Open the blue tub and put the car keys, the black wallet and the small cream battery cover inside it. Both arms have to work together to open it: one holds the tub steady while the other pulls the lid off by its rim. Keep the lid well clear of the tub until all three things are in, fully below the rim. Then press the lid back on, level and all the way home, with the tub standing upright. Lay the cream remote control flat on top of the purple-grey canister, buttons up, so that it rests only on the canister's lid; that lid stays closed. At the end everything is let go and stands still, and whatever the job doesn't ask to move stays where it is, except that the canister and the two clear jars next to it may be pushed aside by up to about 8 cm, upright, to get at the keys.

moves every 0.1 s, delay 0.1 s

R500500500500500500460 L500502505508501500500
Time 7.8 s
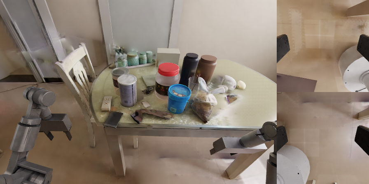C538 R604669337497596528600503499094e620654270 L391663355498600502600502500094e385639297 E500537

R500500500500500500460 L496504509515500499500
R500500500500500500460 L496505509517500499500
R500500500500499500463 L496505509517500500500
R500500500500499500479 L495505509517501500500
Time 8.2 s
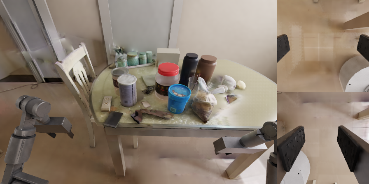C538 R604669337497596528600503499029e620654270 L392664360500596527600500498094e394644289 E500537

R500500500500500500493 L495506509517501499500
R495496500e505497506 L499506505513498498500
R491492500499500500500e503488503 L499507501510498499500e609468490
R491490500 L502506501509497497500
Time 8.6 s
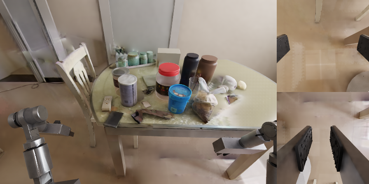C538 R603669336497596527600503498023e620653270 L391666364502589546600501494094e425646282 E500537

R491490499499501500500 L498502502508498499500
R491491499 L497502497505499500500
R490489499 L498499495504500500500
R490489499499500500500 L498498495505499500500
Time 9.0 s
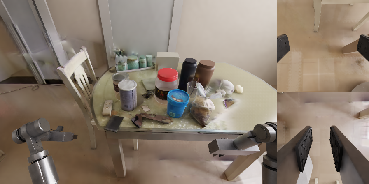C537 R599671338498596527600503497023e618652269 L392673367503583556600500495094e435645273 E500537

R490489499 L497498495504499500500
R489489499499501500500 L497499494504500500500
R490490499 L497499495504500500500
R490489500e498486503 L497498496504499500500
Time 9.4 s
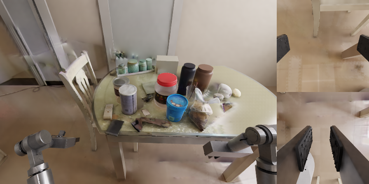C537 R594674339498597526600503497023e615652269 L393679367504578563600499494094e435648263 E500537

R490490500499501500500e498485503 L499497494502500500500
R490490500 L501496493501501500500
R490489500499500500500 L502494493
R490489499 L502494493501501500500
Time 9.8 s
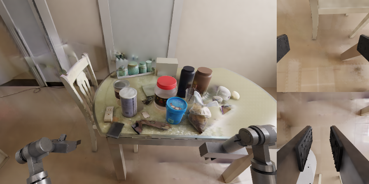C538 R589680334499597524600503494023e611656264 L394686364506575565600499491094e433653255 E500537

R490489499499501500500 L502494493
R489489500 L501494493500501500500
R490489500 L501494493501501500500
R480480499498501500500 L512488494500505497500
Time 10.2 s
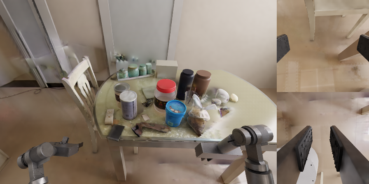C538 R579677334499597523600503493023e602651264 L392684364509574567599498488094e428649250 E500537

R483484499 L510488492500503499500
R494493501 L500491491502499502500e501482479
R485484499498501500500 L510488491501503499500
R485484498 L509488489501502499500
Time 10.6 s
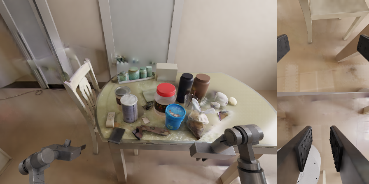C537 R578681337500598520600502491023e603654268 L403690363515572567598497482094e433652246 E500537

R494493500 L500491490
R485485499499501500500 L510489491501503499500
R485485499 L509487490501502500500
R495493500 L499492490
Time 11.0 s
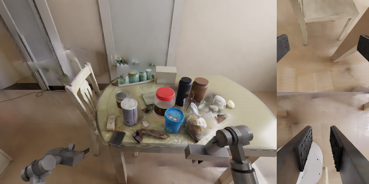C537 R572684336499598520600503491023e599655266 L409692360518569570598496479094e433653238 E500537

R485484500499501500500 L510489491502503499500
R485486499 L510486489501502500500
R479479499498501501500 L514483488502503499500
R485483499 L509483487501502501500
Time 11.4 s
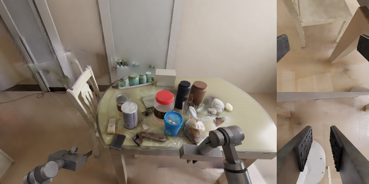C537 R570688334500599517599502488023e597655265 L417695355521567571597496475094e436653230 E500537

R479479500499501500500 L514482487503503499500
R486484499 L509483487501502500500
R478479499498501500500 L514482486502503499500
R485484500 L510484487500502501500
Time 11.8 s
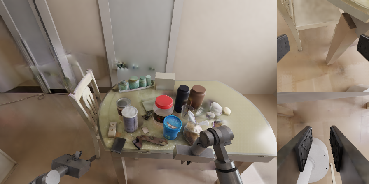C537 R560690335500599514599502486023e590654267 L421696352525563574596496471094e433652222 E500537

R478479500499500501500 L514482486502503500500
R485484499 L509484489501503500500e489479482
R479479499498501500500 L514482486501503499500
R486485499 L510485489501502501500
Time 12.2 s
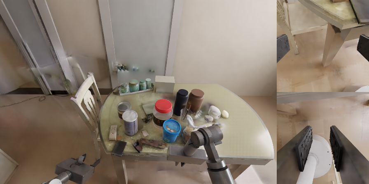C537 R553692336500599512599502485023e585653269 L429697349529561574594496467094e428653216 E500537

R479479499499501500500 L514479485501503500500e246502512
R470470499498502500500e475489524 L524470481503506499500e174488569
R464467499497502501500e471487528 L543461466506512500500e174455628
R464464499497502501500e470482525 L560457452507516497500e236441632
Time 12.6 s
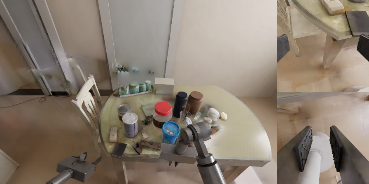C537 R543688335500599510598502482023e577651272 L430694351528561574595496468094e402657216 E500537

R479479500e482496519 L550474453505514497500e292448628
R479480500499500500500e483491516 L548474450505514496500e353448615
R470472501498502500500 L538465450506513498500e404445584
R464467499497502500500 L535459451506512498500e456450538
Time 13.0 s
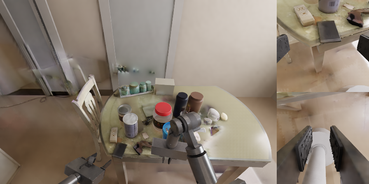C538 R530679335500600506598501479023e568645280 L452685337542554573589494454094e356650237 E500537

R464465499498502500500e480457511 L527458474506509500500e498470499
R464465498498502501500e483456512 L529462481504507499500e515481483
R465464499497501501500 L530463482503507499500
R464464499497502500500 L530462482503506499500
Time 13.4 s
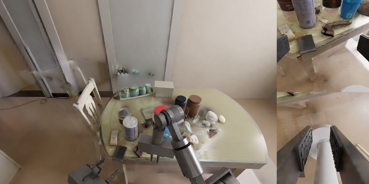C538 R518678334500600503597501477023e561642285 L465682328550547572583498444094e351651242 E500537

R469469499 L523469486503506499500
R474474499498501500500e491469515 L517476489503506499500
R486485499e499483514 L508487495502503499500e501494495
R497495501 L500496500
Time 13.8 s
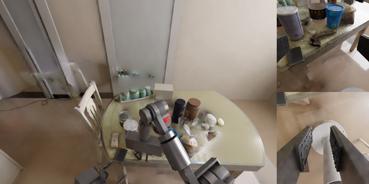C538 R504673332500600500597500474023e551635286 L473678320558542569577500436094e354653235 E500537

L496500501
L496500501
L497500501
L497500501
L498499500
L499499500
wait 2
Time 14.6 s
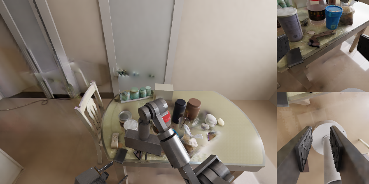C538 R504672332500600500597500474023e552634288 L474677319559542569577499436094e355653235 E500537

B503496500
B506492500
B509488500
B511485500
B511485500
B511484500
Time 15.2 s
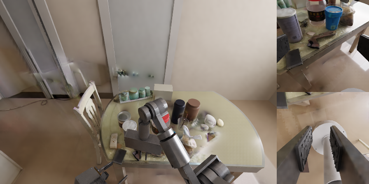C538 R507673333500600500597500474023e555635289 L477679321558542570577499436094e359655236 E500537

B511485500
B511484500
B512484500
B512484500
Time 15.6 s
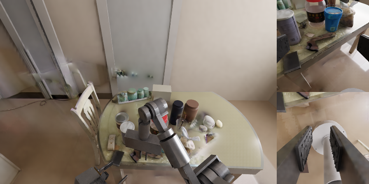C538 R505673335500600500597500474023e552634291 L475678322558542569577499436094e356654237 E500537

B512484500
B511485500
B511485500
B511485500
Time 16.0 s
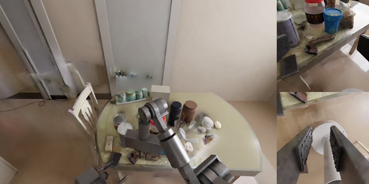C537 R505671336500600500597500474023e553633292 L475677323558542569577499436094e356653239 E500537

B511485500
B512484500
B512484500
B512484500
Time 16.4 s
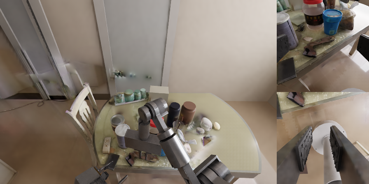C537 R502674337500600500596500473023e549636293 L472679325559542569576499435094e352655241 E500537

B512484500
B511484500
B511484500
B511484500
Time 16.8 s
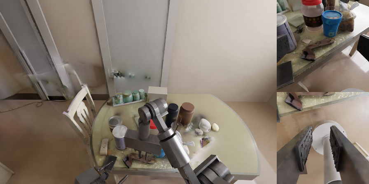C537 R504670336500600500597500474023e551631292 L474675324559542569576499435094e354651239 E500537

B511485500
B511485500
B512485500
B512485500
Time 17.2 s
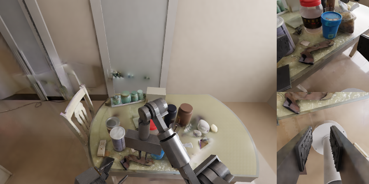C538 R504672335500600500596500473023e551633290 L474677323559542569576499435094e354653239 E500537

B512484500
B511484500
B511484500
B511484500
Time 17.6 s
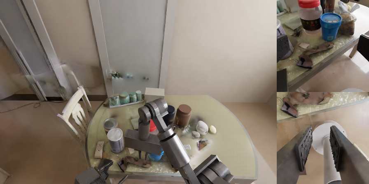C537 R502669336500600500597500475023e550630292 L472674323558542570577499436094e354650238 E500537

B511485500
B512485500
B512485500
B512484500
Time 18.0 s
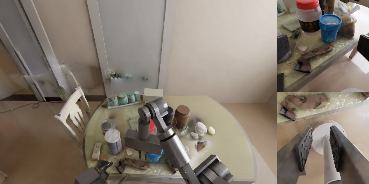C537 R510672335500600500596500474023e557633290 L479677322559542569576499435094e360653238 E500537

B511484500
B511484500
B511484500
B511484500
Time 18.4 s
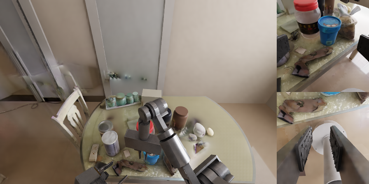C537 R504673337500600500597500474023e552635293 L474678325558542570577499436094e355654240 E500537

B512484500
B512484500
B512485500
B512485500
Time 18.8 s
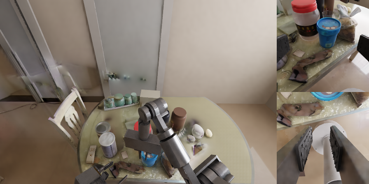C537 R502670334500600500596500473023e549631289 L472675322559542569576499435094e352651238 E500537

B511485500
B511484500
B511484500
B511484500
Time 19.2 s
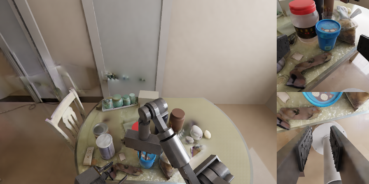C538 R508671333500600500597500475023e555633289 L478676320558542570577499436094e359652235 E500537

B512484500
B512485500
B512485500
B511485500
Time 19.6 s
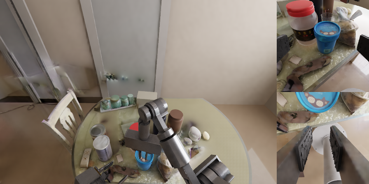C537 R506671333500600500596500473023e553633289 L476676321559542569576499435094e356653237 E500537

B511484500
B511484500
B511484500
B512484500
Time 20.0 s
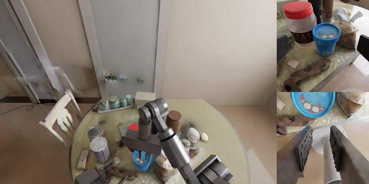C537 R509671335500600500596500474023e556633291 L479676323559542569576499435094e359652239 E500537

B512484500
B512485500
B511485500
B511485500
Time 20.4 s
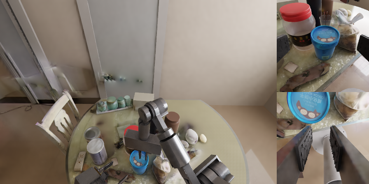C537 R508667336500600500597500475023e556629292 L478672323558542570577499436094e360648238 E500537

B511484500
B511484500
B512484500
B509488500
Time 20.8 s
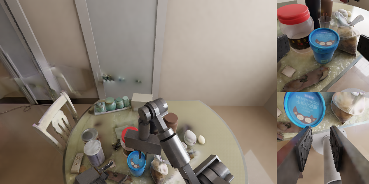C538 R505674336500600500597500474023e552635291 L475679323559542569576499436094e355655239 E500537

B506493500
hold
hold
hold
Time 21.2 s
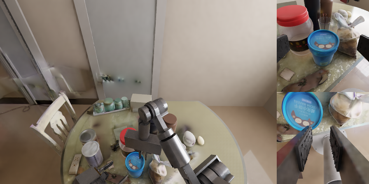C537 R503671334500600500596500473023e550632289 L473676321559542569576499435094e354652237 E500537

hold
L503505502500501501500e504502497
L511517506501503502500e515507490
L518532510502504503500e529512480
L520545513501504503500e541515471
L517554515e550514465
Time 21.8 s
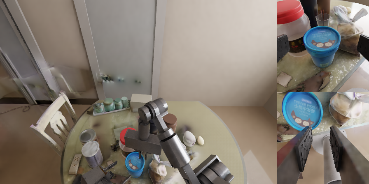C537 R503671334500600500596500473023e550632289 L479688326561543567572505431094e364656229 E500537

L511558514e555511462
L503555510498498498500e555506464
L496550503498496496500e549501468
L493539499498494495500e540499474
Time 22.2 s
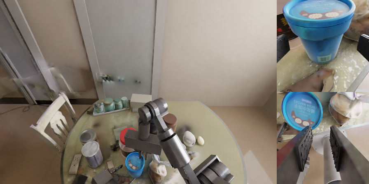C537 R503671334500600500596500473023e550632289 L480712330561542567574503432094e384659216 E500537

L493522499499495498500e524498485
L498508498e510499494
hold
hold
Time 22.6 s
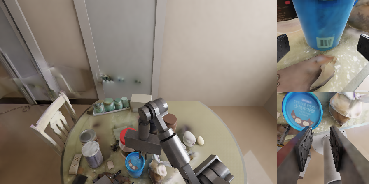C537 R503671334500600500596500473023e550632289 L479718329559542569576500435094e393659210 E500537

hold
hold
L508506511e508503512
L523518529e529507530
L527518532e534506533
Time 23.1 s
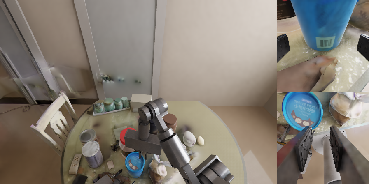C537 R503671334500600500596500473023e550632289 L483723334558543569576500435094e396660214 E500537

L515504518e518503518
L504498505
hold
hold
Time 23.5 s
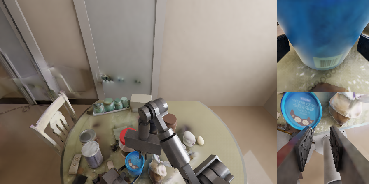C537 R503671334500600500596500473023e550632289 L487723340559542570576500436094e403661221 E500537

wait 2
R499507503501499500500e504502501
R496527509501498500500e513505505
R495549514e522507508
R499561515e527508510
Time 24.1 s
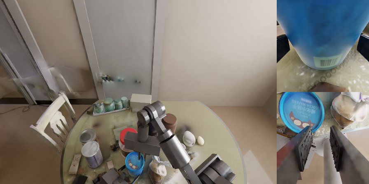C537 R501679336500600500597500475023e554634290 L487723340559542570576500435094e403661221 E500537

R504559511500501500500e526507509
R507539507e518505506
R505515503e507501502
R501502501
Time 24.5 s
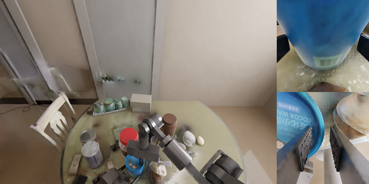C537 R503700339500600500596500474023e562637293 L487723340559542570576500435094e403661221 E500537

hold
hold
hold
R500500500 L500499500500500500481
R500501501 L500499500500500500481
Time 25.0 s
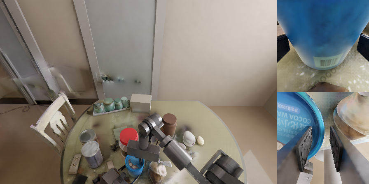C537 R503700339500600500597500474023e563637293 L487723340559542570576500435092e403661221 E500537

R501502501 L500500500500500500484
R501501501 L500500500500500500484
R500501502e505497507 L500499501500500500484
R500501501e505496508
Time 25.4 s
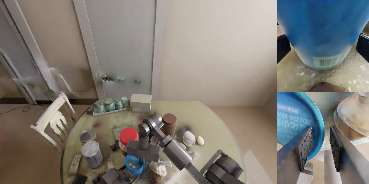C537 R502701339500600500597500474023e563637293 L487723340559542570576500435092e403661221 E500537

R501501501
R501502501
hold
R500501500
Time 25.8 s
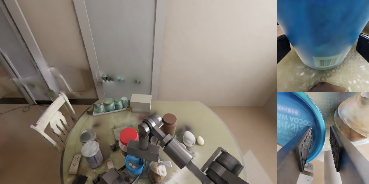C537 R503701340500600500597500474023e564636295 L487723340559542570576500436092e403661221 E500537

R500502500
R500500500
R500500500
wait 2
R500499500500500500477
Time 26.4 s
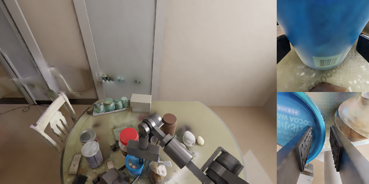C537 R503701340500600500597500474023e564636295 L487723340559542570577500436092e403661221 E500537

R500499500500500500477
R500499500500500500492
R500499500500500500492
R500499500500500500492
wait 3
R500497500
R500494500
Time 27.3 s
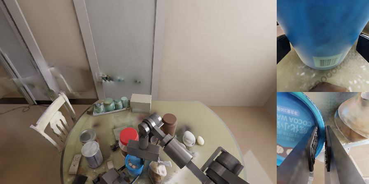C537 R503701340500600500596500474009e564636295 L487723340559541570576500436092e403661221 E500537

R500489500
R500484500
R501479497
R502476493
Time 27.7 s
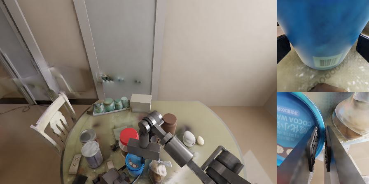C537 R504696340500600500597500474009e565635296 L488723340559541570576500435092e403661221 E500537

R507472500503499500492e509495511
R511469507506498499492e513493514
R524467516507497498492
R533467521507496498492
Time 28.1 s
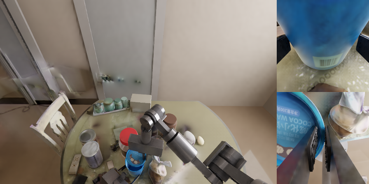C537 R508682341501600507597501477009e570633301 L487723340559541570576500435092e403661221 E500537

R539468525508497499492
R540470525508498499492
R540471525508498498492
R539471525508497498492
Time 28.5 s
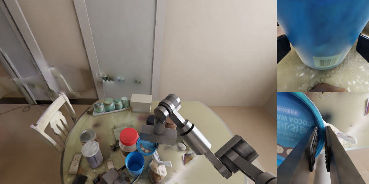C537 R525669352503598519598501482009e582630307 L488723340559541570576500435092e403661221 E500537

R540471525508497499492e526495508
R540470524509497499492e525496505
R540470524509497498492
R539471525509497498492
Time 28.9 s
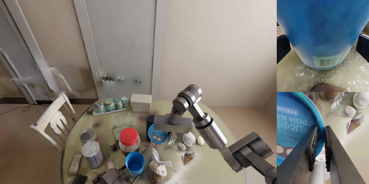C537 R542656362503595532599501487008e593628311 L488723340559541570576500435092e403661221 E500537

R534474522508497499492
R527480517506498499492e516498501
R515489509503499499492e504501498
R504498502
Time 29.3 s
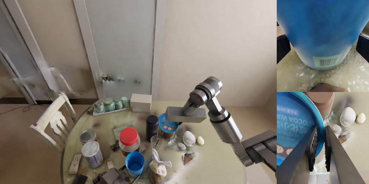C537 R553647370504591540600500491008e602625313 L488723340559541570576500435092e403661221 E500537

hold
hold
hold
L500500500500500500514
hold
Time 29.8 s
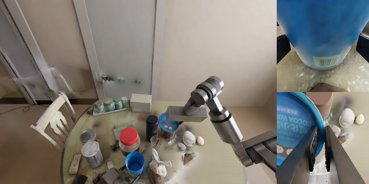C537 R553647370504591541600500491008e602625313 L487723340559541570576500435092e403661220 E500537

L494488493498497500500
L487476486496494501500
L482467480494491501500
L478460477492489501500
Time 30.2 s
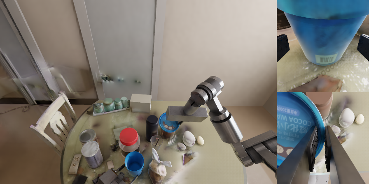C537 R553647370504591541600500491008e602625313 L483716336554545572580498441095e400660215 E500537

L474456484493490501463
L469458491493490501463
L473467497493491501483
L476471502495493500500
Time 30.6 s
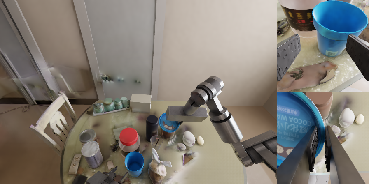C537 R553647370504591541600500491008e602625313 L471699330541554573589494454061e396658205 E500537

L487483502498497500500
L497496501
hold
hold
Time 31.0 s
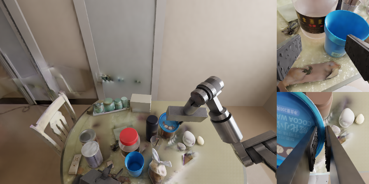C537 R553647370504591541600500491008e602625313 L467693331538556573591492459059e396658206 E500537

hold
L500505502498498500500e503501503
L498520509494495500500e508504515
L495536517489491501500e512508530
L491547525484486501500e517509544
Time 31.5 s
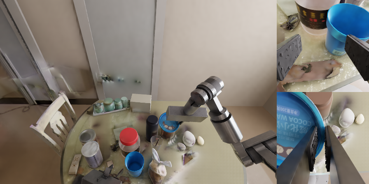C537 R553647370504591541600500491008e602625313 L466700333534562571593490464059e398659211 E500537

L485550531482481502500e521509555
L480546532481477503500e522505561
L476540532482475504500e523501564
L474528530485474504500e523496562
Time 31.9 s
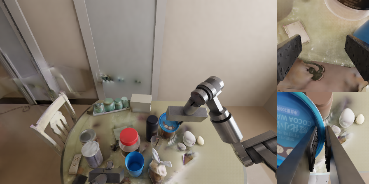C537 R553647370504591541600500491008e602625313 L459722344512581558599488498059e406662233 E500537

L475517525488475505500e521492556
L478508519490478505500e518490549
L483502515493483504500e514490538
L490499509496490503500e508493522
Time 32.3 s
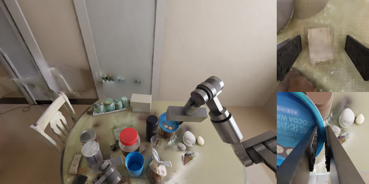C537 R553647370504591541600500491008e602625313 L448729354486590540593498537059e414659256 E500537

L497498504499497501500e503497508
hold
hold
hold
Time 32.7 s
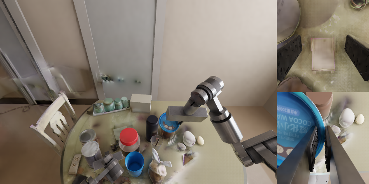C537 R553647370504591541600500491008e602625313 L447729356484591539592500539059e416658260 E500537

hold
L500500500
L500501499
L501501499e488500508
L501502499e485500510
L499502500
L500501500
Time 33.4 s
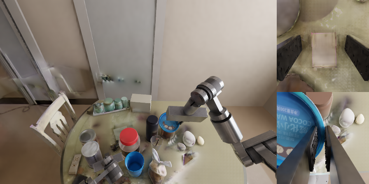C537 R553647370504591541600500491008e602625313 L447730355484591539592500540059e412658262 E500537

L500501499
L500502499e489499508
L500503500e487499510
L499502501
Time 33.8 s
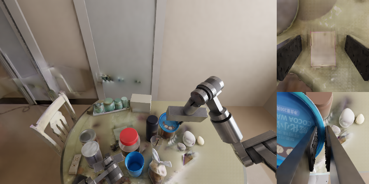C537 R553647370504591541600500491008e602625313 L447731354484591539592500540059e410658263 E500537

L500502500
L500502499
L500502500e492498507
L500500500
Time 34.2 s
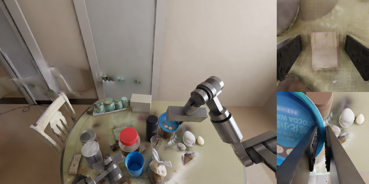C537 R553647370504591541600500491008e602625313 L447732354483591538592500540058e409658265 E500537

L500500500
hold
hold
L500500500500500500460
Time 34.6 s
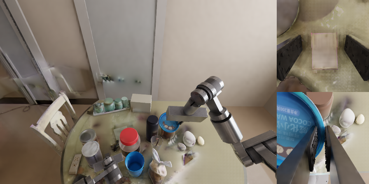C537 R553647370504591541600500491008e602625313 L447732355484591539592500539058e408657266 E500537

L500500500500500500460
L500499500500500500461
L497500500500500500466
L500498499500500500466
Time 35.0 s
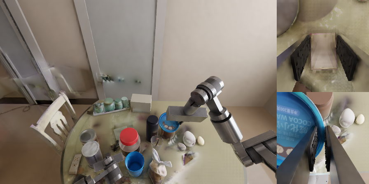C537 R553647370504591541600500491008e602625313 L447731355484591539592500540035e408657267 E500537

L500499499500500500466
Le496499503
Le496499504
hold
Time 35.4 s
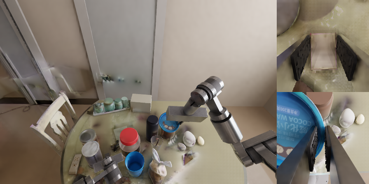C537 R553647370504591541600500491008e602625313 L447731354484591538592500539035e407657267 E500537

hold
hold
L500498500
L500496500
L501483500499501500490
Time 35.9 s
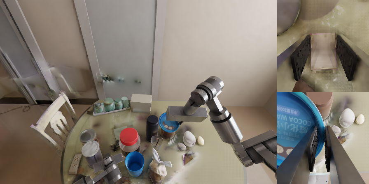C537 R553647370504591541600500491008e602625313 L447731354484591538592500540035e407657267 E500537

L501471499497502500490
L508461499496503499490
L514455498495505498490e503492520
L524458496494505498490e511490523
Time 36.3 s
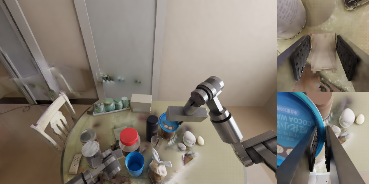C537 R553647370504591541600500491008e602625313 L449718353486593534593501536035e408656271 E500537

L532462494494505498490
L539465494494506498490
L541468493494505498490
L543469493494505497490
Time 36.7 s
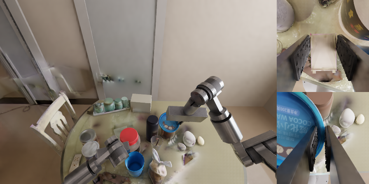C537 R553647370504591541600500491008e602625313 L465700350491596526596501528035e418650281 E500537

L542471492494505498490e524480524
L542470492495505498490e523477526
L541470493494506498490
L535475494495505498490
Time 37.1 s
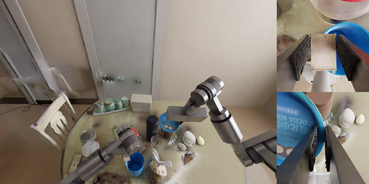C537 R553647370504591541600500491008e602625313 L483688347496598517598501519035e430642289 E500537

L529479495496504499490
L515488497e506487513
L504495500e495495510
hold
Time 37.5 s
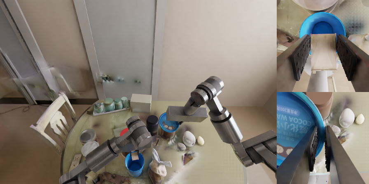C537 R553647370504591541600500491008e602625313 L490682345497599513599501516035e436636293 E500537

hold
hold
L501508501e498502499
L504528503e494505497
L505550504e490508495
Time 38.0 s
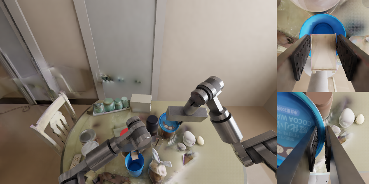C537 R553647370504591541600500491008e602625313 L491686347498599514599500516035e434637293 E500537

L503565503e488510493
L499568500e487511492
L496559498e489509493
L496538498500500499490e492506495
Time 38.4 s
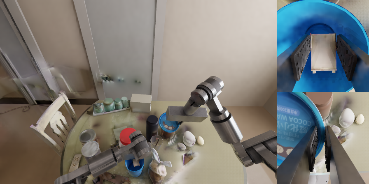C537 R553647370504591541600500491008e602625313 L492711348497599514599500516034e431639292 E500537

L497515499e495503498
L499502500
hold
hold
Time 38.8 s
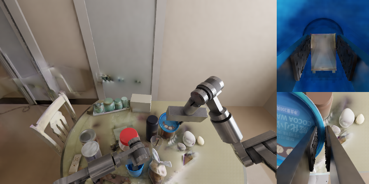C537 R553647370504591541600500491008e602625313 L490719346498599513599500516034e429641290 E500537

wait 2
L500500500500500500514
L500500500500500500509
L500480498
L500459497
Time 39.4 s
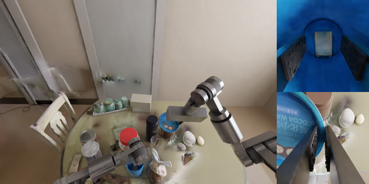C537 R553647370504591541600500491008e602625313 L490717346498599513599500516045e429641290 E500537

L501463498505502500500
L500473498509503500500
L499472495513505499500
L498469492516506499500e490519474
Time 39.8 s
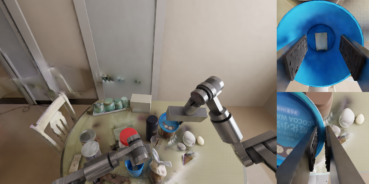C537 R553647370504591541600500491008e602625313 L491701346499597524599498512044e427643289 E500537

L497471486516506499540e492522466
L496476480516506499540
L496476477516506500527
L497474474516506499507e516524413
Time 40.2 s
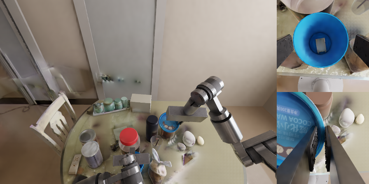C537 R553647370504591541600500491008e602625313 L490687339505586550600495500088e424652270 E500537

L497477477513504499500e516516416
L497481478510503499500
L499491487505502500500
L499500496e503500486
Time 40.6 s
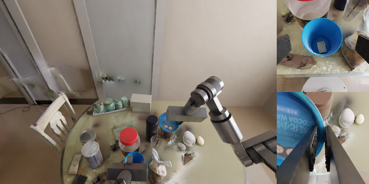C537 R553647370504591541600500491008e602625313 L489679330509578562600493493089e428658245 E500537

Le501500494
hold
hold
hold
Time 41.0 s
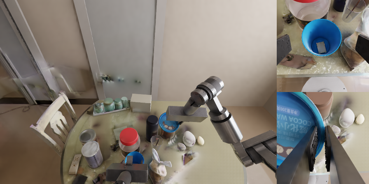C537 R553647370504591541600500491008e602625313 L489679331509577563600494494089e428658243 E500537

L497501500501499500500e497501498
L490506502502497501500e492502497
L481512504503495502500e486504495
L472517506505492502500e479505493
L464521507507490503500e472506492
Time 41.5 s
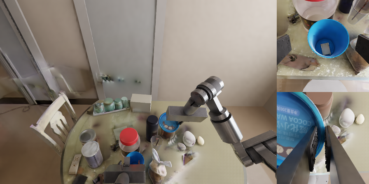C537 R553647370504591541600500491008e602625313 L482683333503574567600495501089e422660241 E500537

L457523507509490504500e466506491
L452523507511491505500e461506490
L449522507513492505500e457504489
L447521506514494504500e453502488
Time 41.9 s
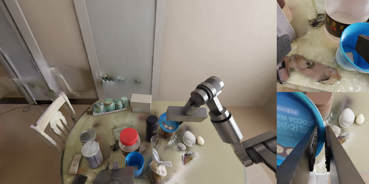C537 R553647370504591541600500491008e602625313 L462693336488562577599499516089e406662237 E500537

L447519504515496504500e449500488
L450517501515499504500e448497489
L452517499515502504500e446494490
L455517496514506503500e445490490
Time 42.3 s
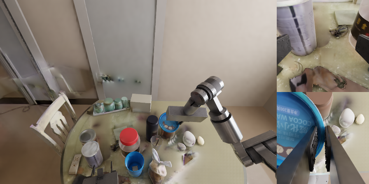C537 R553647370504591541600500491008e602625313 L440701338483542589598499519089e384661232 E500537

L459517492512509503500e444487491
L463518489510511502500e448484493
L466520486507513501500e449482494
L468522482504514502500e452480496
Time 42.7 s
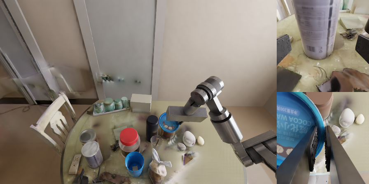C537 R553647370504591541600500491008e602625313 L424709333497528596600498504090e362655229 E500537

L469523479502514502500e456478498
L470524478499513501500e461478499
L472524478497513502500e465478500
L473522479496511502500e470480501
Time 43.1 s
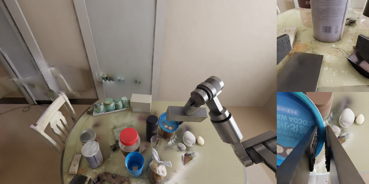C537 R553647370504591541600500491008e602625313 L413719325514527595599498486090e346648228 E500537

L475519481496509502500e475482502
L479516484497508502500e481485502
L485511488497506501500e486489501
L491506493498503501500e492493500
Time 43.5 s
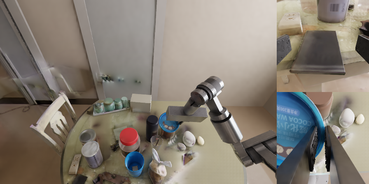C537 R553647370504591541600500491008e602625313 L403727318525533591596500473090e336641229 E500537

L496502497e498498500
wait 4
L500501499
L500502499
hold
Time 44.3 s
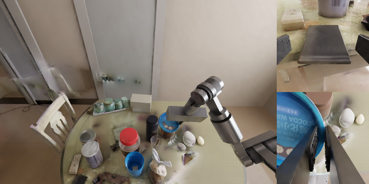C537 R553647370504591541600500491008e602625313 L401728316527534590596500471090e335639228 E500537

L499501499e503501488
L499502499e504501487
L500502497
L500502499
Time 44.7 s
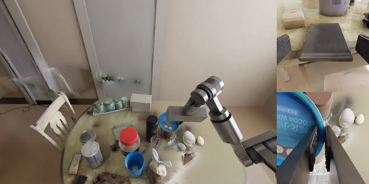C537 R553647370504591541600500491008e602625313 L401729316527534590596500472090e335640226 E500537

L500502500
L500502500
L500502500
L500502500
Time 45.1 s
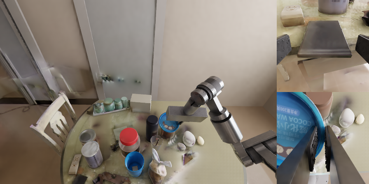C537 R553647370504591541600500491008e602625313 L401730315527535590596500471090e336640225 E500537

L500502500
L500501499500500500460
L500500500500500500460
L500500500500500500460
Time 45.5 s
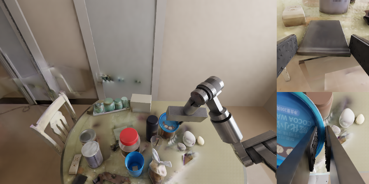C537 R553647370504591541600500491008e602625313 L400730316526534590596501472069e336640225 E500537

L500499499500500500460
L500499499500500500460
L499498500500500500460
L500496500
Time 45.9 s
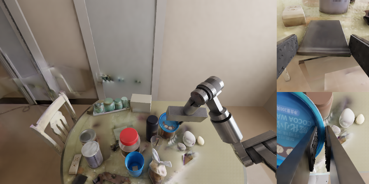C537 R553647370504591541600500491008e602625313 L400730316526534590596501472069e335640225 E500537

L502490500495499502490
L504484501490499503490
L512479503486495501490
L519477505484491501490
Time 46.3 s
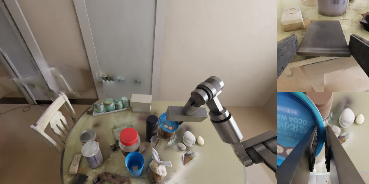C537 R553647370504591541600500491008e602625313 L403723317522546586597502474069e335638221 E500537

L527474508485488499490e527516476
L531477507485486499490e538526489
L533477508485485498490
L533476509486486498490
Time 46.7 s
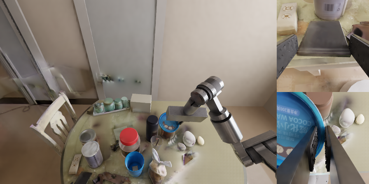C537 R553647370504591541600500491008e602625313 L415714319506565575600499493069e349646216 E500537

L533475511486487499490
L534475511485488500490e583535522
L538473511484491500490e579528547
L543470511483493500490
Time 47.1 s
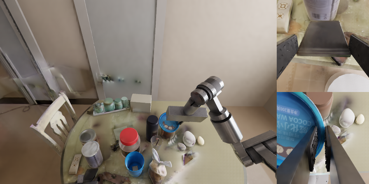C537 R553647370504591541600500491008e602625313 L430703323494581558599500510069e378659229 E500537

L540468515483500502490e583509555
L540469515483504501490e585500546
L537473510483506499490
L531476509485510500490
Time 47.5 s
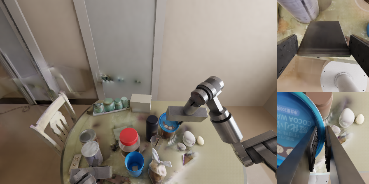C537 R553647370504591541600500491008e602625313 L446691328494593536600505504069e406660254 E500537

L529476510486512500490
L529477510486512500490
L529477510485512500490
L528477509486512500490e522471551
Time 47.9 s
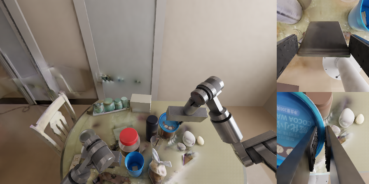C537 R553647370504591541600500491008e602625313 L458682332498599515599505485069e421651275 E500537

L528477508486512500490e515469550
L527477509486512501490
L522480509489510501490
L518484506492508500490e505475531
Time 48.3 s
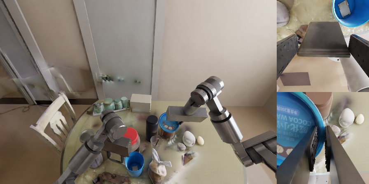C537 R553647370504591541600500491008e602625313 L469673335498600496595501468069e429640292 E500537

L509491503496504500490e496486520
L501497502
hold
hold
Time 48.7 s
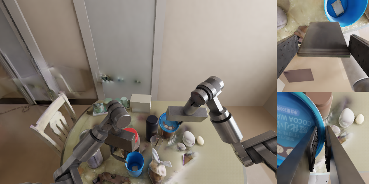C537 R553647370504591541600500491008e602625313 L471670337497600493593500464069e430633300 E500537

hold
L514501505501501500490e500493508
L541507513501502499490e499477526
L552513516500500500490e498464538
L535512511e498469530
L513505505e499486513
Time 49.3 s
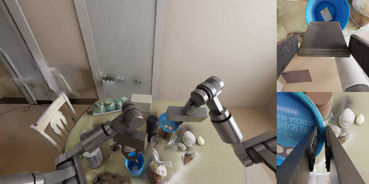C537 R553647370504591541600500491008e602625313 L489676340497600492593500464069e430626307 E500537

hold
hold
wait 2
L502514502499499500490e500503498
L504547507e499510492
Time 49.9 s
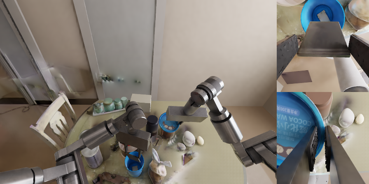C537 R553647370504591541600500491008e602625313 L489677341497600492593500464069e429624309 E500537

L502570509e498515488
L498560504e498513489
L498525502e499506495
L499505499
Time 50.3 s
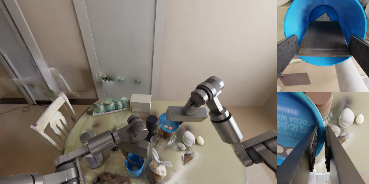C537 R553647370504591541600500491008e602625313 L489700343497600491594500465069e429628306 E500537

hold
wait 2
L500505500e500502498
L500515500e500504496
L500516500e500503496
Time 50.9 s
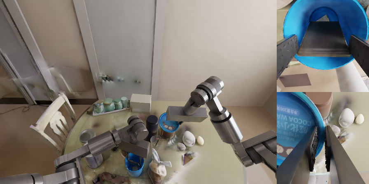C537 R553647370504591541600500491008e602625313 L489702344497600492594500465069e429628305 E500537

L500507499e499502498
hold
hold
hold
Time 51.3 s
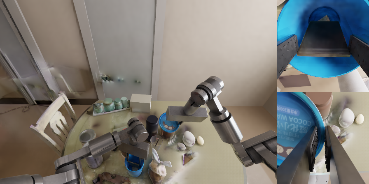C537 R553647370504591541600500491008e602625313 L489705344497600491594500465069e429629305 E500537

hold
L500500500501500500514
L500500500501500500505
hold
hold
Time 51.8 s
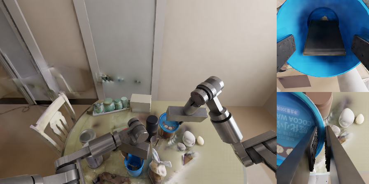C537 R553647370504591541600500491008e602625313 L490704344497600492594500465074e429629305 E500537

L500487501
L500475502
L498476502502505498500
L496479503504509496500
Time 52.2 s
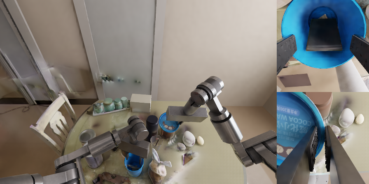C537 R553647370504591541600500491008e602625313 L490697345498600493593499462074e427629306 E500537

L487478506506512494500
L481476509507514493500
L476475510508514492500
L473476511508515493500e461511496
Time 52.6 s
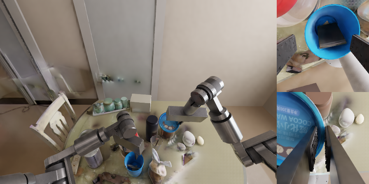C537 R553647370504591541600500491008e602625313 L483686349509600503583495444074e414632307 E500537

L472478511508515493500e465509495
L473479510507514493500
L473480511507514493500
L475479511508514493500
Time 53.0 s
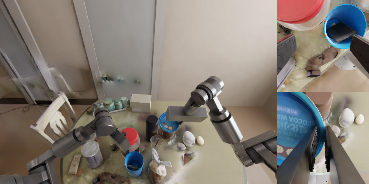C537 R553647370504591541600500491008e602625313 L473678352520598510568494427074e399634306 E500537

L476480510508514493500e464502493
L476480509507514492500e464500493
L477481508507514492500
L477481509508514493500
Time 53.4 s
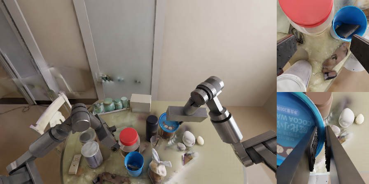C537 R553647370504591541600500491008e602625313 L462668357536592515547497412074e381633304 E500537

L481485507506512495500
L484487506505509495500
L492493503502505497500
L498499500
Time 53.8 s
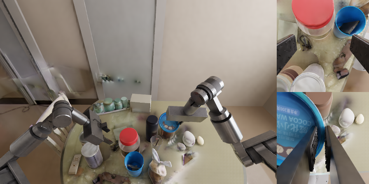C537 R553647370504591541600500491008e602625313 L456663360544588516535500406074e370631303 E500537

hold
hold
hold
L500502503e502501499
L501507513501499499500e506503499
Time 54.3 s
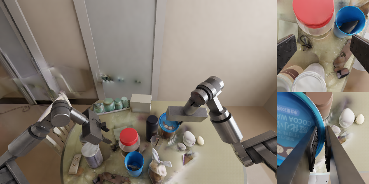C537 R553647370504591541600500491008e602625313 L456663360545588516533500406074e370631303 E500537

L502513525502498499500e511506498
L502521535502498499500e518507499
L501530541502499498500e523509498
L498539540502499499500e525510496
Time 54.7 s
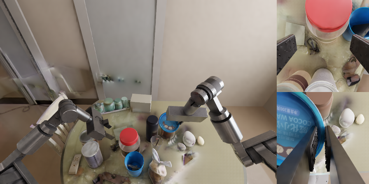C537 R553647370504591541600500491008e602625313 L456672375546587520535503406074e377634302 E500537

L497546536e528510496
L496553529e530510495
L497559520e530509494
L498564509498501501500e530508494
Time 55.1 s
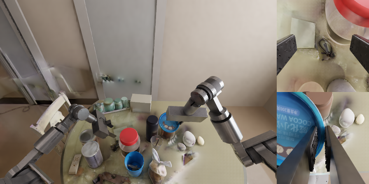C537 R553647370504591541600500491008e602625313 L454695388546586521536504407074e388638300 E500537

L499562499498503502500e529506495
L503555491498503501500e526505494
L505549486497503501500e522504495
L505535487498503501500e516502497
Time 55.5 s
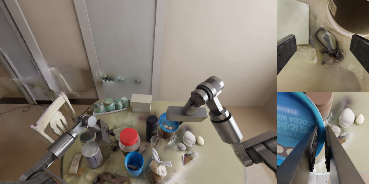C537 R553647370504591541600500491008e602625313 L455719385545588516531501405074e398641297 E500537

L504520491e509501498
L501507496e503500499
hold
hold
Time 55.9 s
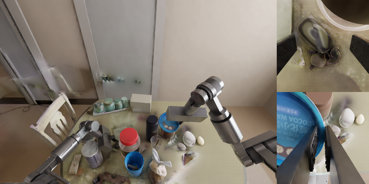C537 R553647370504591541600500491008e602625313 L456725383545588514530500405074e402642296 E500537

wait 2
L500504500e500498503
L499513500e501497503
L498514500e501497503
L499506500e501498502
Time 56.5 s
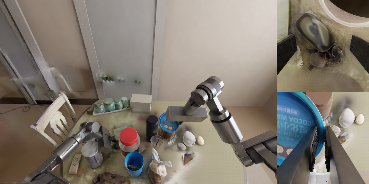C537 R553647370504591541600500491008e602625313 L455730382545588514529500404074e402641296 E500537

hold
hold
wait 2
L500500501
L500501501
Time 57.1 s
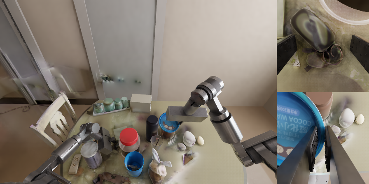C537 R553647370504591541600500491008e602625313 L455730382545588514530500404074e402641297 E500537

L500501502
L500501502
L501501502
L501501502
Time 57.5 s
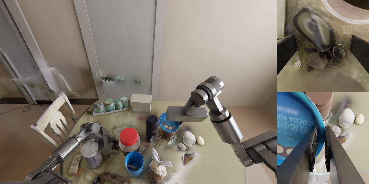C537 R553647370504591541600500491008e602625313 L455731383545588514530500404074e402641298 E500537

L500501501e494497504
L500502500e493497504
L499503500
L500502500
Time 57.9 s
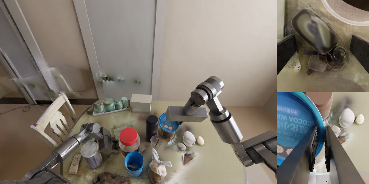C537 R553647370504591541600500491008e602625313 L455731383545588514530500404074e401640298 E500537

L500500500
hold
hold
hold
L500500500500500500460
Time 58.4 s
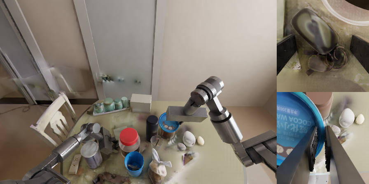C537 R553647370504591541600500491008e602625313 L456731383545588514530500405074e401640299 E500537

L500500500500500500460
L500499500500500500460
L500499500500500500460
L500500500500500500461
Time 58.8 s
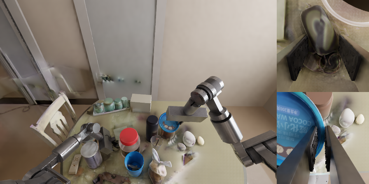C537 R553647370504591541600500491008e602625313 L456731383545588514530500405039e401640299 E500537

L500500500500500500462
L500499500500500500462
hold
L500498500
L500496500
L497486499498496502490
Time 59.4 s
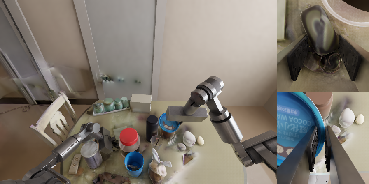C537 R553647370504591541600500491008e602625313 L456730384545588514530500405039e401640298 E500537

L495477498496493504490
L492469497495490506490
L490461496494487507490
L492463491493487507490e501499501
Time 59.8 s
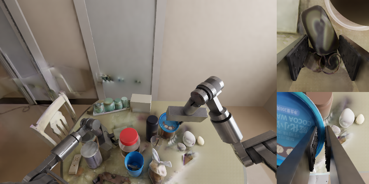C537 R553647370504591541600500491008e602625313 L452717382535593514545496411039e401641297 E500537

L497465489493487507490e503497504
L500471486494487507490
L503475483494487507490
L508478479493487507490
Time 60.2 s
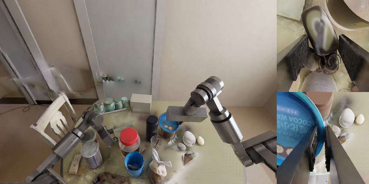C537 R553647370504591541600500491008e602625313 L452704376523597510563493423039e405641297 E500537

L511480476493487507490
L512481474493487507490e514496503
L513481473493487507490e512494505
L512479472493487508490
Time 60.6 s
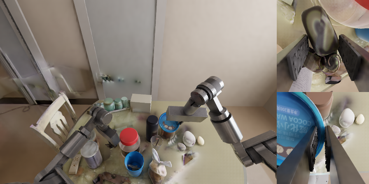C537 R553647370504591541600500491008e602625313 L456697364510599501579493439039e414639298 E500537

L513478471493487507490
L515477471494487507490e518493504
L516476469493486507490e515491506
L512480474494489506490
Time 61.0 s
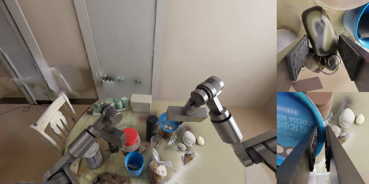C537 R553647370504591541600500491008e602625313 L461688353500600493589497455039e421637298 E500537

L510484479496491505490
L506491489498495502490
L502497497e494498505
Le492498506
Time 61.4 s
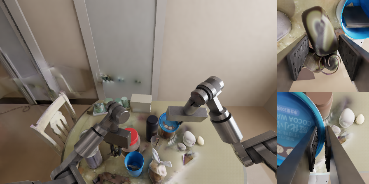C537 R553647370504591541600500491008e602625313 L465683346496599488594499465039e427635299 E500537

hold
hold
hold
hold
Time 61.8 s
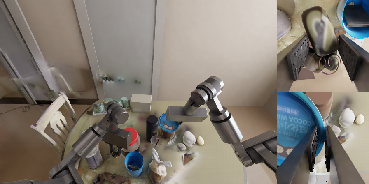C537 R553647370504591541600500491008e602625313 L464682346496599488594500465039e426634300 E500537

hold
L511501501500501500490e501496504
L537505501501503499490e506487513
L559510497501503499490e510478520
L561514492e512471524
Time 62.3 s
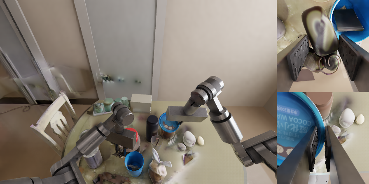C537 R553647370504591541600500491008e602625313 L479685345497599489593499463039e428630304 E500537

L548516490499499501490e511472521
L527512493499497501490e508481513
L510504498e503493505
hold
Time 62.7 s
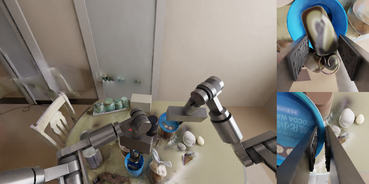C537 R553647370504591541600500491008e602625313 L492690342496599488594499465039e431622310 E500537

hold
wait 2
L499520502e501505495
L494560504e502515486
L491567502e501517484
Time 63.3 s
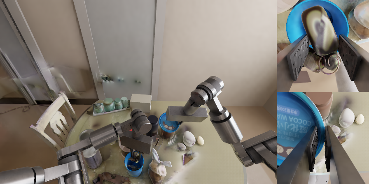C537 R553647370504591541600500491008e602625313 L492696344496599489594500465039e432623310 E500537

L494534499e501509491
L499506499
hold
hold
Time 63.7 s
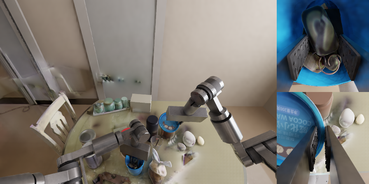C537 R553647370504591541600500491008e602625313 L490710344496599488594500465039e432627306 E500537

hold
L500500500500501500524
L500500500500501500524
L500499500500500500517
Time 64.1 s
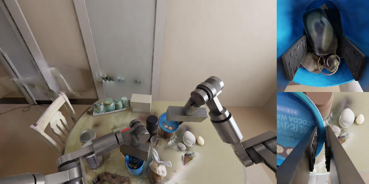C537 R553647370504591541600500491008e602625313 L490710344496599488594500465053e432627306 E500537

hold
L500480501
L501460502
L499460499
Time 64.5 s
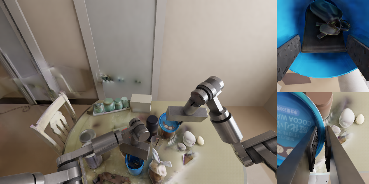C537 R553647370504591541600500491008e602625313 L490702344496599488594500465062e431627306 E500537

L496468493
L488471480500500500514
L482472468500500500514
L483478469
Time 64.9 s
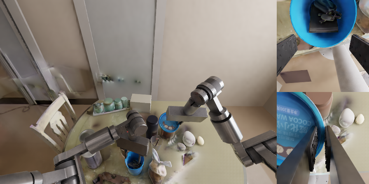C537 R553647370504591541600500491008e602625313 L486687337496599489594500465076e427628306 E500537

L486482474
L491491486
L498498496
hold
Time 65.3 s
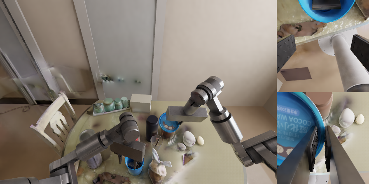C537 R553647370504591541600500491008e602625313 L482683330496599489594499465076e422633303 E500537

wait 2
L493504501499499499500e493505497
L473517502498495496500e474518488
L444532504498489494500e448533473
L416539505500485494500e429539459
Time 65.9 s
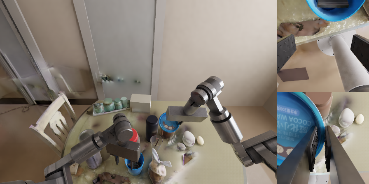C537 R553647370504591541600500491008e602625313 L471690331503599487596494472076e410640296 E500537

L391539504503482496500e417536446
L372531501507482499500e411527437
L366517497511484503500e414515435
L373505492511488508500e425503441
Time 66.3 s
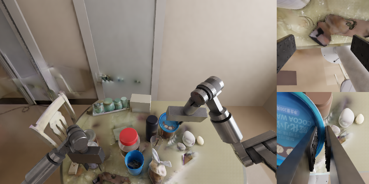C537 R553647370504591541600500491008e601625313 L419703333508600498600492497076e379651275 E500537

L398493493510492508500e443495454
L438492495506495505500e466494472
L476497497502498502500e487497490
L496499499
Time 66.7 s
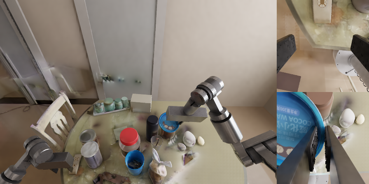C537 R553647370504591541600500491008e602625313 L391701331500600508600500505076e360651260 E500537

hold
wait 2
R492504498499500501492e496500500
R473516493494500503492e486500501
R450531485489501504492e473499501
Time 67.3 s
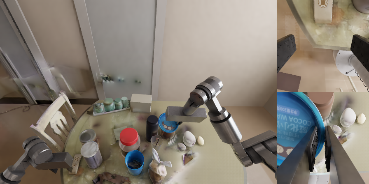C537 R549650369502593537599502490008e598626313 L391701331500600508600499505076e360651260 E500537

R434542476486502504492e463499500
R427548467484503504492e457498499
R428548461484505503492e455497497
R435545458485507501492e456495495
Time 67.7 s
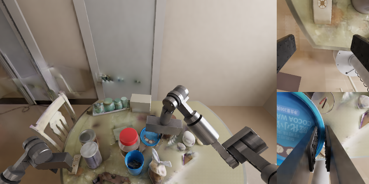C537 R523668358498598517599505484008e585625312 L391701331500600508600499505076e360651260 E500537

R447539461487507499492e460495495
R462530469490506499492e469495495
R478516481495504499492e482497496
R491505493e493498498
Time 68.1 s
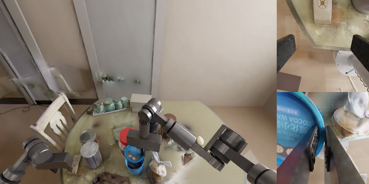C537 R501684342499600500597500474008e570624310 L391701331500600508600499505076e360651260 E500537

R498501499
hold
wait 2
R502515501e502507495
R507543503e504520484
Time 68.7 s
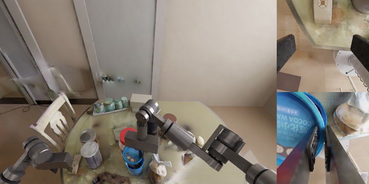C537 R501685343499600500596501474008e569625309 L391701331500600508600499505076e360651260 E500537

R509548502e504522481
R506526499e502512490
R501506498
hold
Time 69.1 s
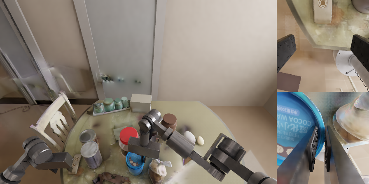C537 R504699343500600499596500473008e570630304 L391701331500600508600499505076e360651260 E500537

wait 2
R500501500
R500502500
R500502500
hold
R500502500
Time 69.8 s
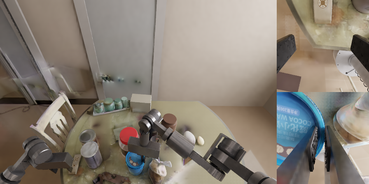C537 R504699343500600500596500473008e570630304 L391701331500600508600499505076e360651260 E500537

R500502500
R500502500
hold
R500502500
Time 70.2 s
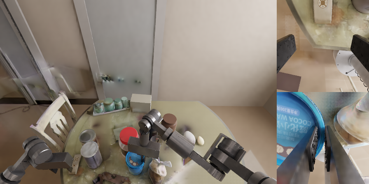C537 R504700343500600500596500473008e570630304 L391701331500600508600499505076e360651260 E500537

R500502500e497504495
R500502500e497504494
hold
R500501500
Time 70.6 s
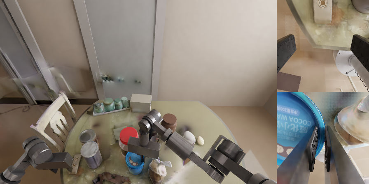C537 R504700343500600500596500474008e569631303 L391701331500600508600499505076e360651260 E500537

R500502500
R500503500
hold
R500501500
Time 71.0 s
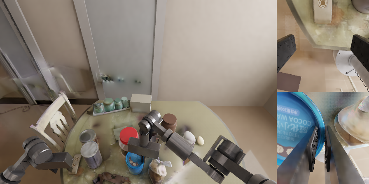C537 R504701344500600500596500473008e569631303 L391701331500600508600499505076e360651260 E500537

R501502500
R500502500
R500500500
hold
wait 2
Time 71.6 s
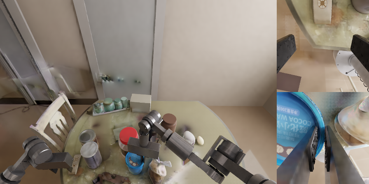C537 R503701344499600500596501473008e569631303 L391701331500600508600499505076e360651260 E500537

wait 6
R500499500
R500498500
R500499500500500500514
R500499500500500500510
R500494500
R500488500
R500474500
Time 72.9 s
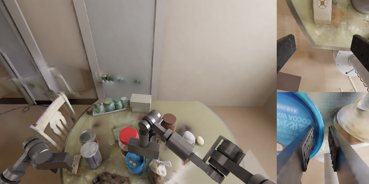C537 R504700343500600500596500474019e569631304 L391701331500600508600499505076e360651260 E500537

R500462500
R509456497
R518455494
R523464494
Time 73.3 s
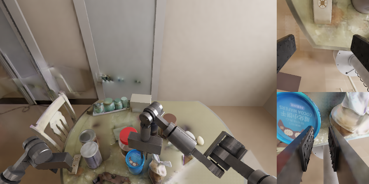C537 R506684341500600500596500474019e571628306 L391701331500600508600499505076e360651260 E500537

R522474494e511503500
R513487496e504504497
R503497499
hold
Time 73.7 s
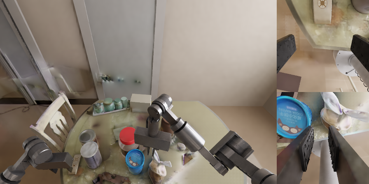C537 R513674340500600500596500473019e575628308 L391701331500600508600499505076e360651260 E500537

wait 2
L500502502e501500500
L502509508503499500500e504502495
L503517516507497499500e507505488
L502525521509496498500e509507483
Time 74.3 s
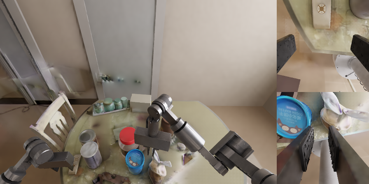C537 R513674340500600500596500473019e575628308 L392704335501599514600498506076e361652257 E500537

L501530524511496499500e511508479
L499532524512496500500e514509476
L497532522513497501500e515509474
L495531519513499502500e515508473
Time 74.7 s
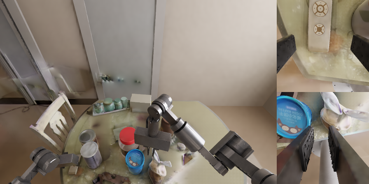C537 R513674340500600500596500473019e575628308 L391717346500595532599496512076e366656248 E500537

L495529515512501503500e514506474
L496525510510501503500e513505477
L498520506508502503500e511503480
L500514503507502502500e508502484
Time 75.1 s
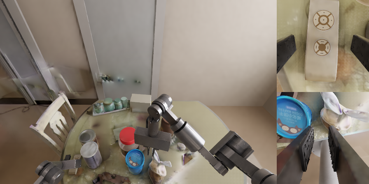C537 R513674340500600500596500473019e575628308 L390728352497588547600499509076e371658239 E500537

L500508500504501501500e504501490
L500504500e502500496
hold
hold
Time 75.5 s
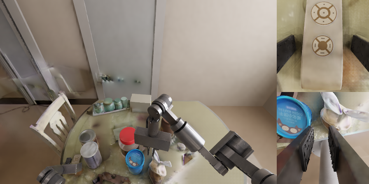C537 R513674340500600500596500473019e575628308 L390731351497587549600499508076e373658235 E500537

hold
hold
L500499500500500500460
L500499500500500500460
L500500500500500500460
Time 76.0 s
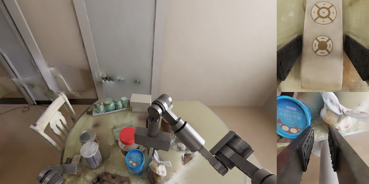C537 R513674340500600500596500473018e575628308 L390731351497587549600499508048e373658235 E500537

L500499500500500500460
L500499500500500500460
L500500500500500500460
L500497500
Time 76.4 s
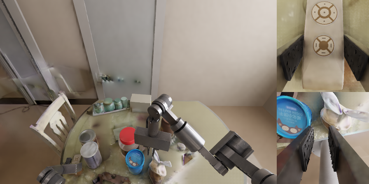C537 R513674340500600500596500473018e575628308 L390731351497587549600499508048e373658235 E500537

L500493500
L500485499498505501490
L500478500496509501490
L499468500493512502490
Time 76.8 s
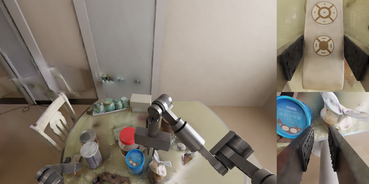C537 R513674340500600500596500473018e575628308 L389725350499588547600500502048e368657239 E500537

L500459500492514503490
L500458501493515502490
L499458502493515502490
L499460500492515502490
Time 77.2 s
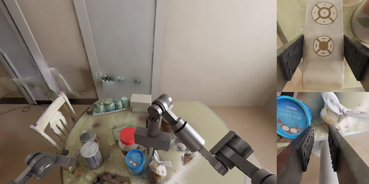C537 R513674340500600500596500473018e575628308 L389708350505593535598503479048e355650252 E500537

L500460502493515502490
L499462501493515503490
L500462501492515502490
L500463501492515502490
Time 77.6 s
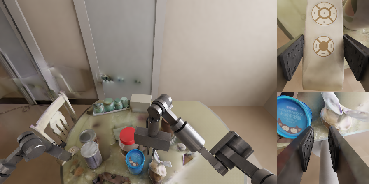C537 R513674340500600500596500473018e575628308 L390692349509597522590502457048e347641268 E500537

L500464501493515502490
L500471501494512502490
L499475502495509502490
L500487500497505501490
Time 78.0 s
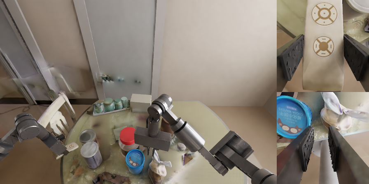C537 R513674340500600500596500473018e575628308 L390679350509599511580499440048e343632281 E500537

L500497500
hold
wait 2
L505499503502501499490e504504499
L517500510505503496490e517515496
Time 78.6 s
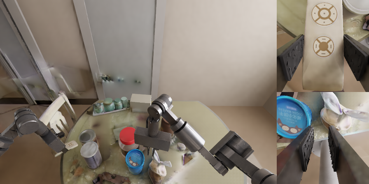C537 R513674340500600500596500473018e575628308 L390678351509599511579500439048e346633283 E500537

L531501518508504493490e535528493
L542501522511504490490e552538489
L543501522513503489490e565541483
L539504518512501490490e575539477
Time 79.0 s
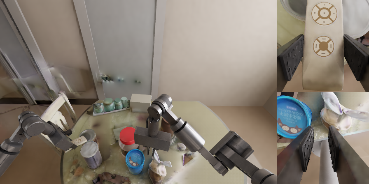C537 R513674340500600500596500473018e575628308 L403678358521595524575500434048e361643279 E500537

L532508510510498492490e581532474
L525512501508496493490e582525470
L519517492505495495490e578516470
L513519486502495496490e567508474
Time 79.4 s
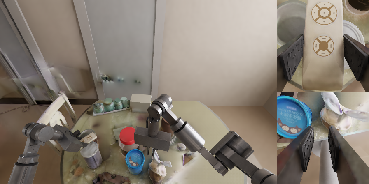C537 R513674340500600500596500473018e575628308 L416683361530587539577502436048e395656267 E500537

L509517485500496497490e552502480
L504512489e530499489
L502505496e511499497
hold
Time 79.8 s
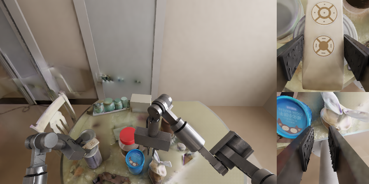C537 R513674340500600500596500473018e575628308 L418689356531587539579499439048e412657260 E500537

hold
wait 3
L500501500
hold
L500501500e481503497
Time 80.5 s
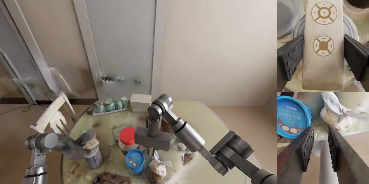C537 R513674340500600500596500473018e575628308 L418688357531586540579499439048e411657260 E500537

L500502500e477504496
hold
L499502499
L500503500
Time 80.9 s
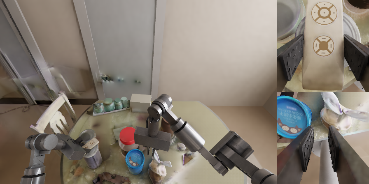C537 R513674340500600500596500473018e575628308 L418688357531586540579500439048e406658259 E500537

Le488501499
Le485501498
L499502499
hold
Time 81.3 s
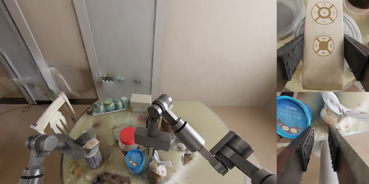C537 R513674340500600500596500473018e575628308 L418689357531586540579500439048e403659259 E500537

L500502500
L500503500
Le491500499
Le489500499
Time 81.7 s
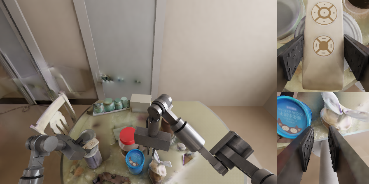C537 R513674340500600500596500473018e575628308 L418690357531586541580500439048e402659258 E500537

L500502500
L500500500
L500500500
hold
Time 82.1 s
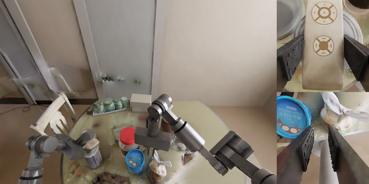C537 R513674340500600500596500473018e575628308 L418690358531586541580500439048e400659258 E500537

hold
L500500500500500500515
L500500500500500500515
L500500500500500500510
hold
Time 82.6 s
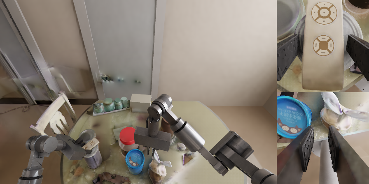C537 R513674340500600500596500473018e575628308 L418690358531586541579500439063e400659258 E500537

L500492500
L500485500
L502476503
L505469506e577481534
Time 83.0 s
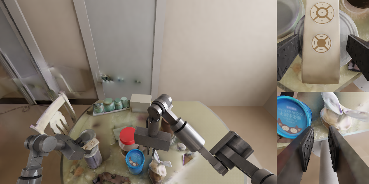C537 R513674340500600500596500473018e575628308 L418687357531587540579500439063e403658260 E500537

L511466511
L517465514
L508480509e508491517
L502494504
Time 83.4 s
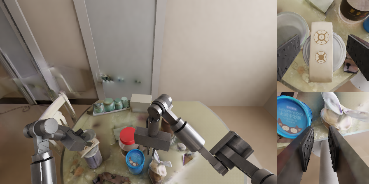C537 R513674340500600500596500473018e575628308 L422672362531586541579500439063e425650273 E500537

hold
hold
hold
hold
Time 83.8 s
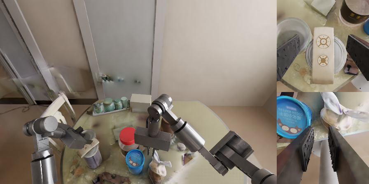C537 R513674340500600500596500473018e575628308 L422672362531586541579500439063e425650274 E500537

hold
hold
hold
hold
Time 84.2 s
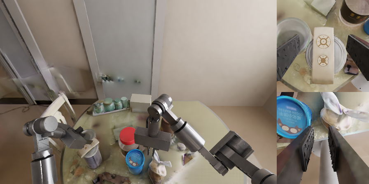C537 R513674340500600500596500473018e575628308 L422672362531586541579500439063e425650274 E500537

hold
hold
hold
hold
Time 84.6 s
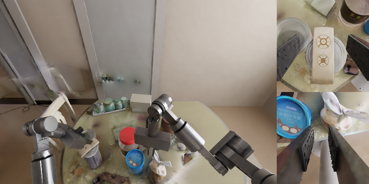C537 R513674340500600500596500473018e575628308 L422672362531586541579500439063e425650274 E500537

done
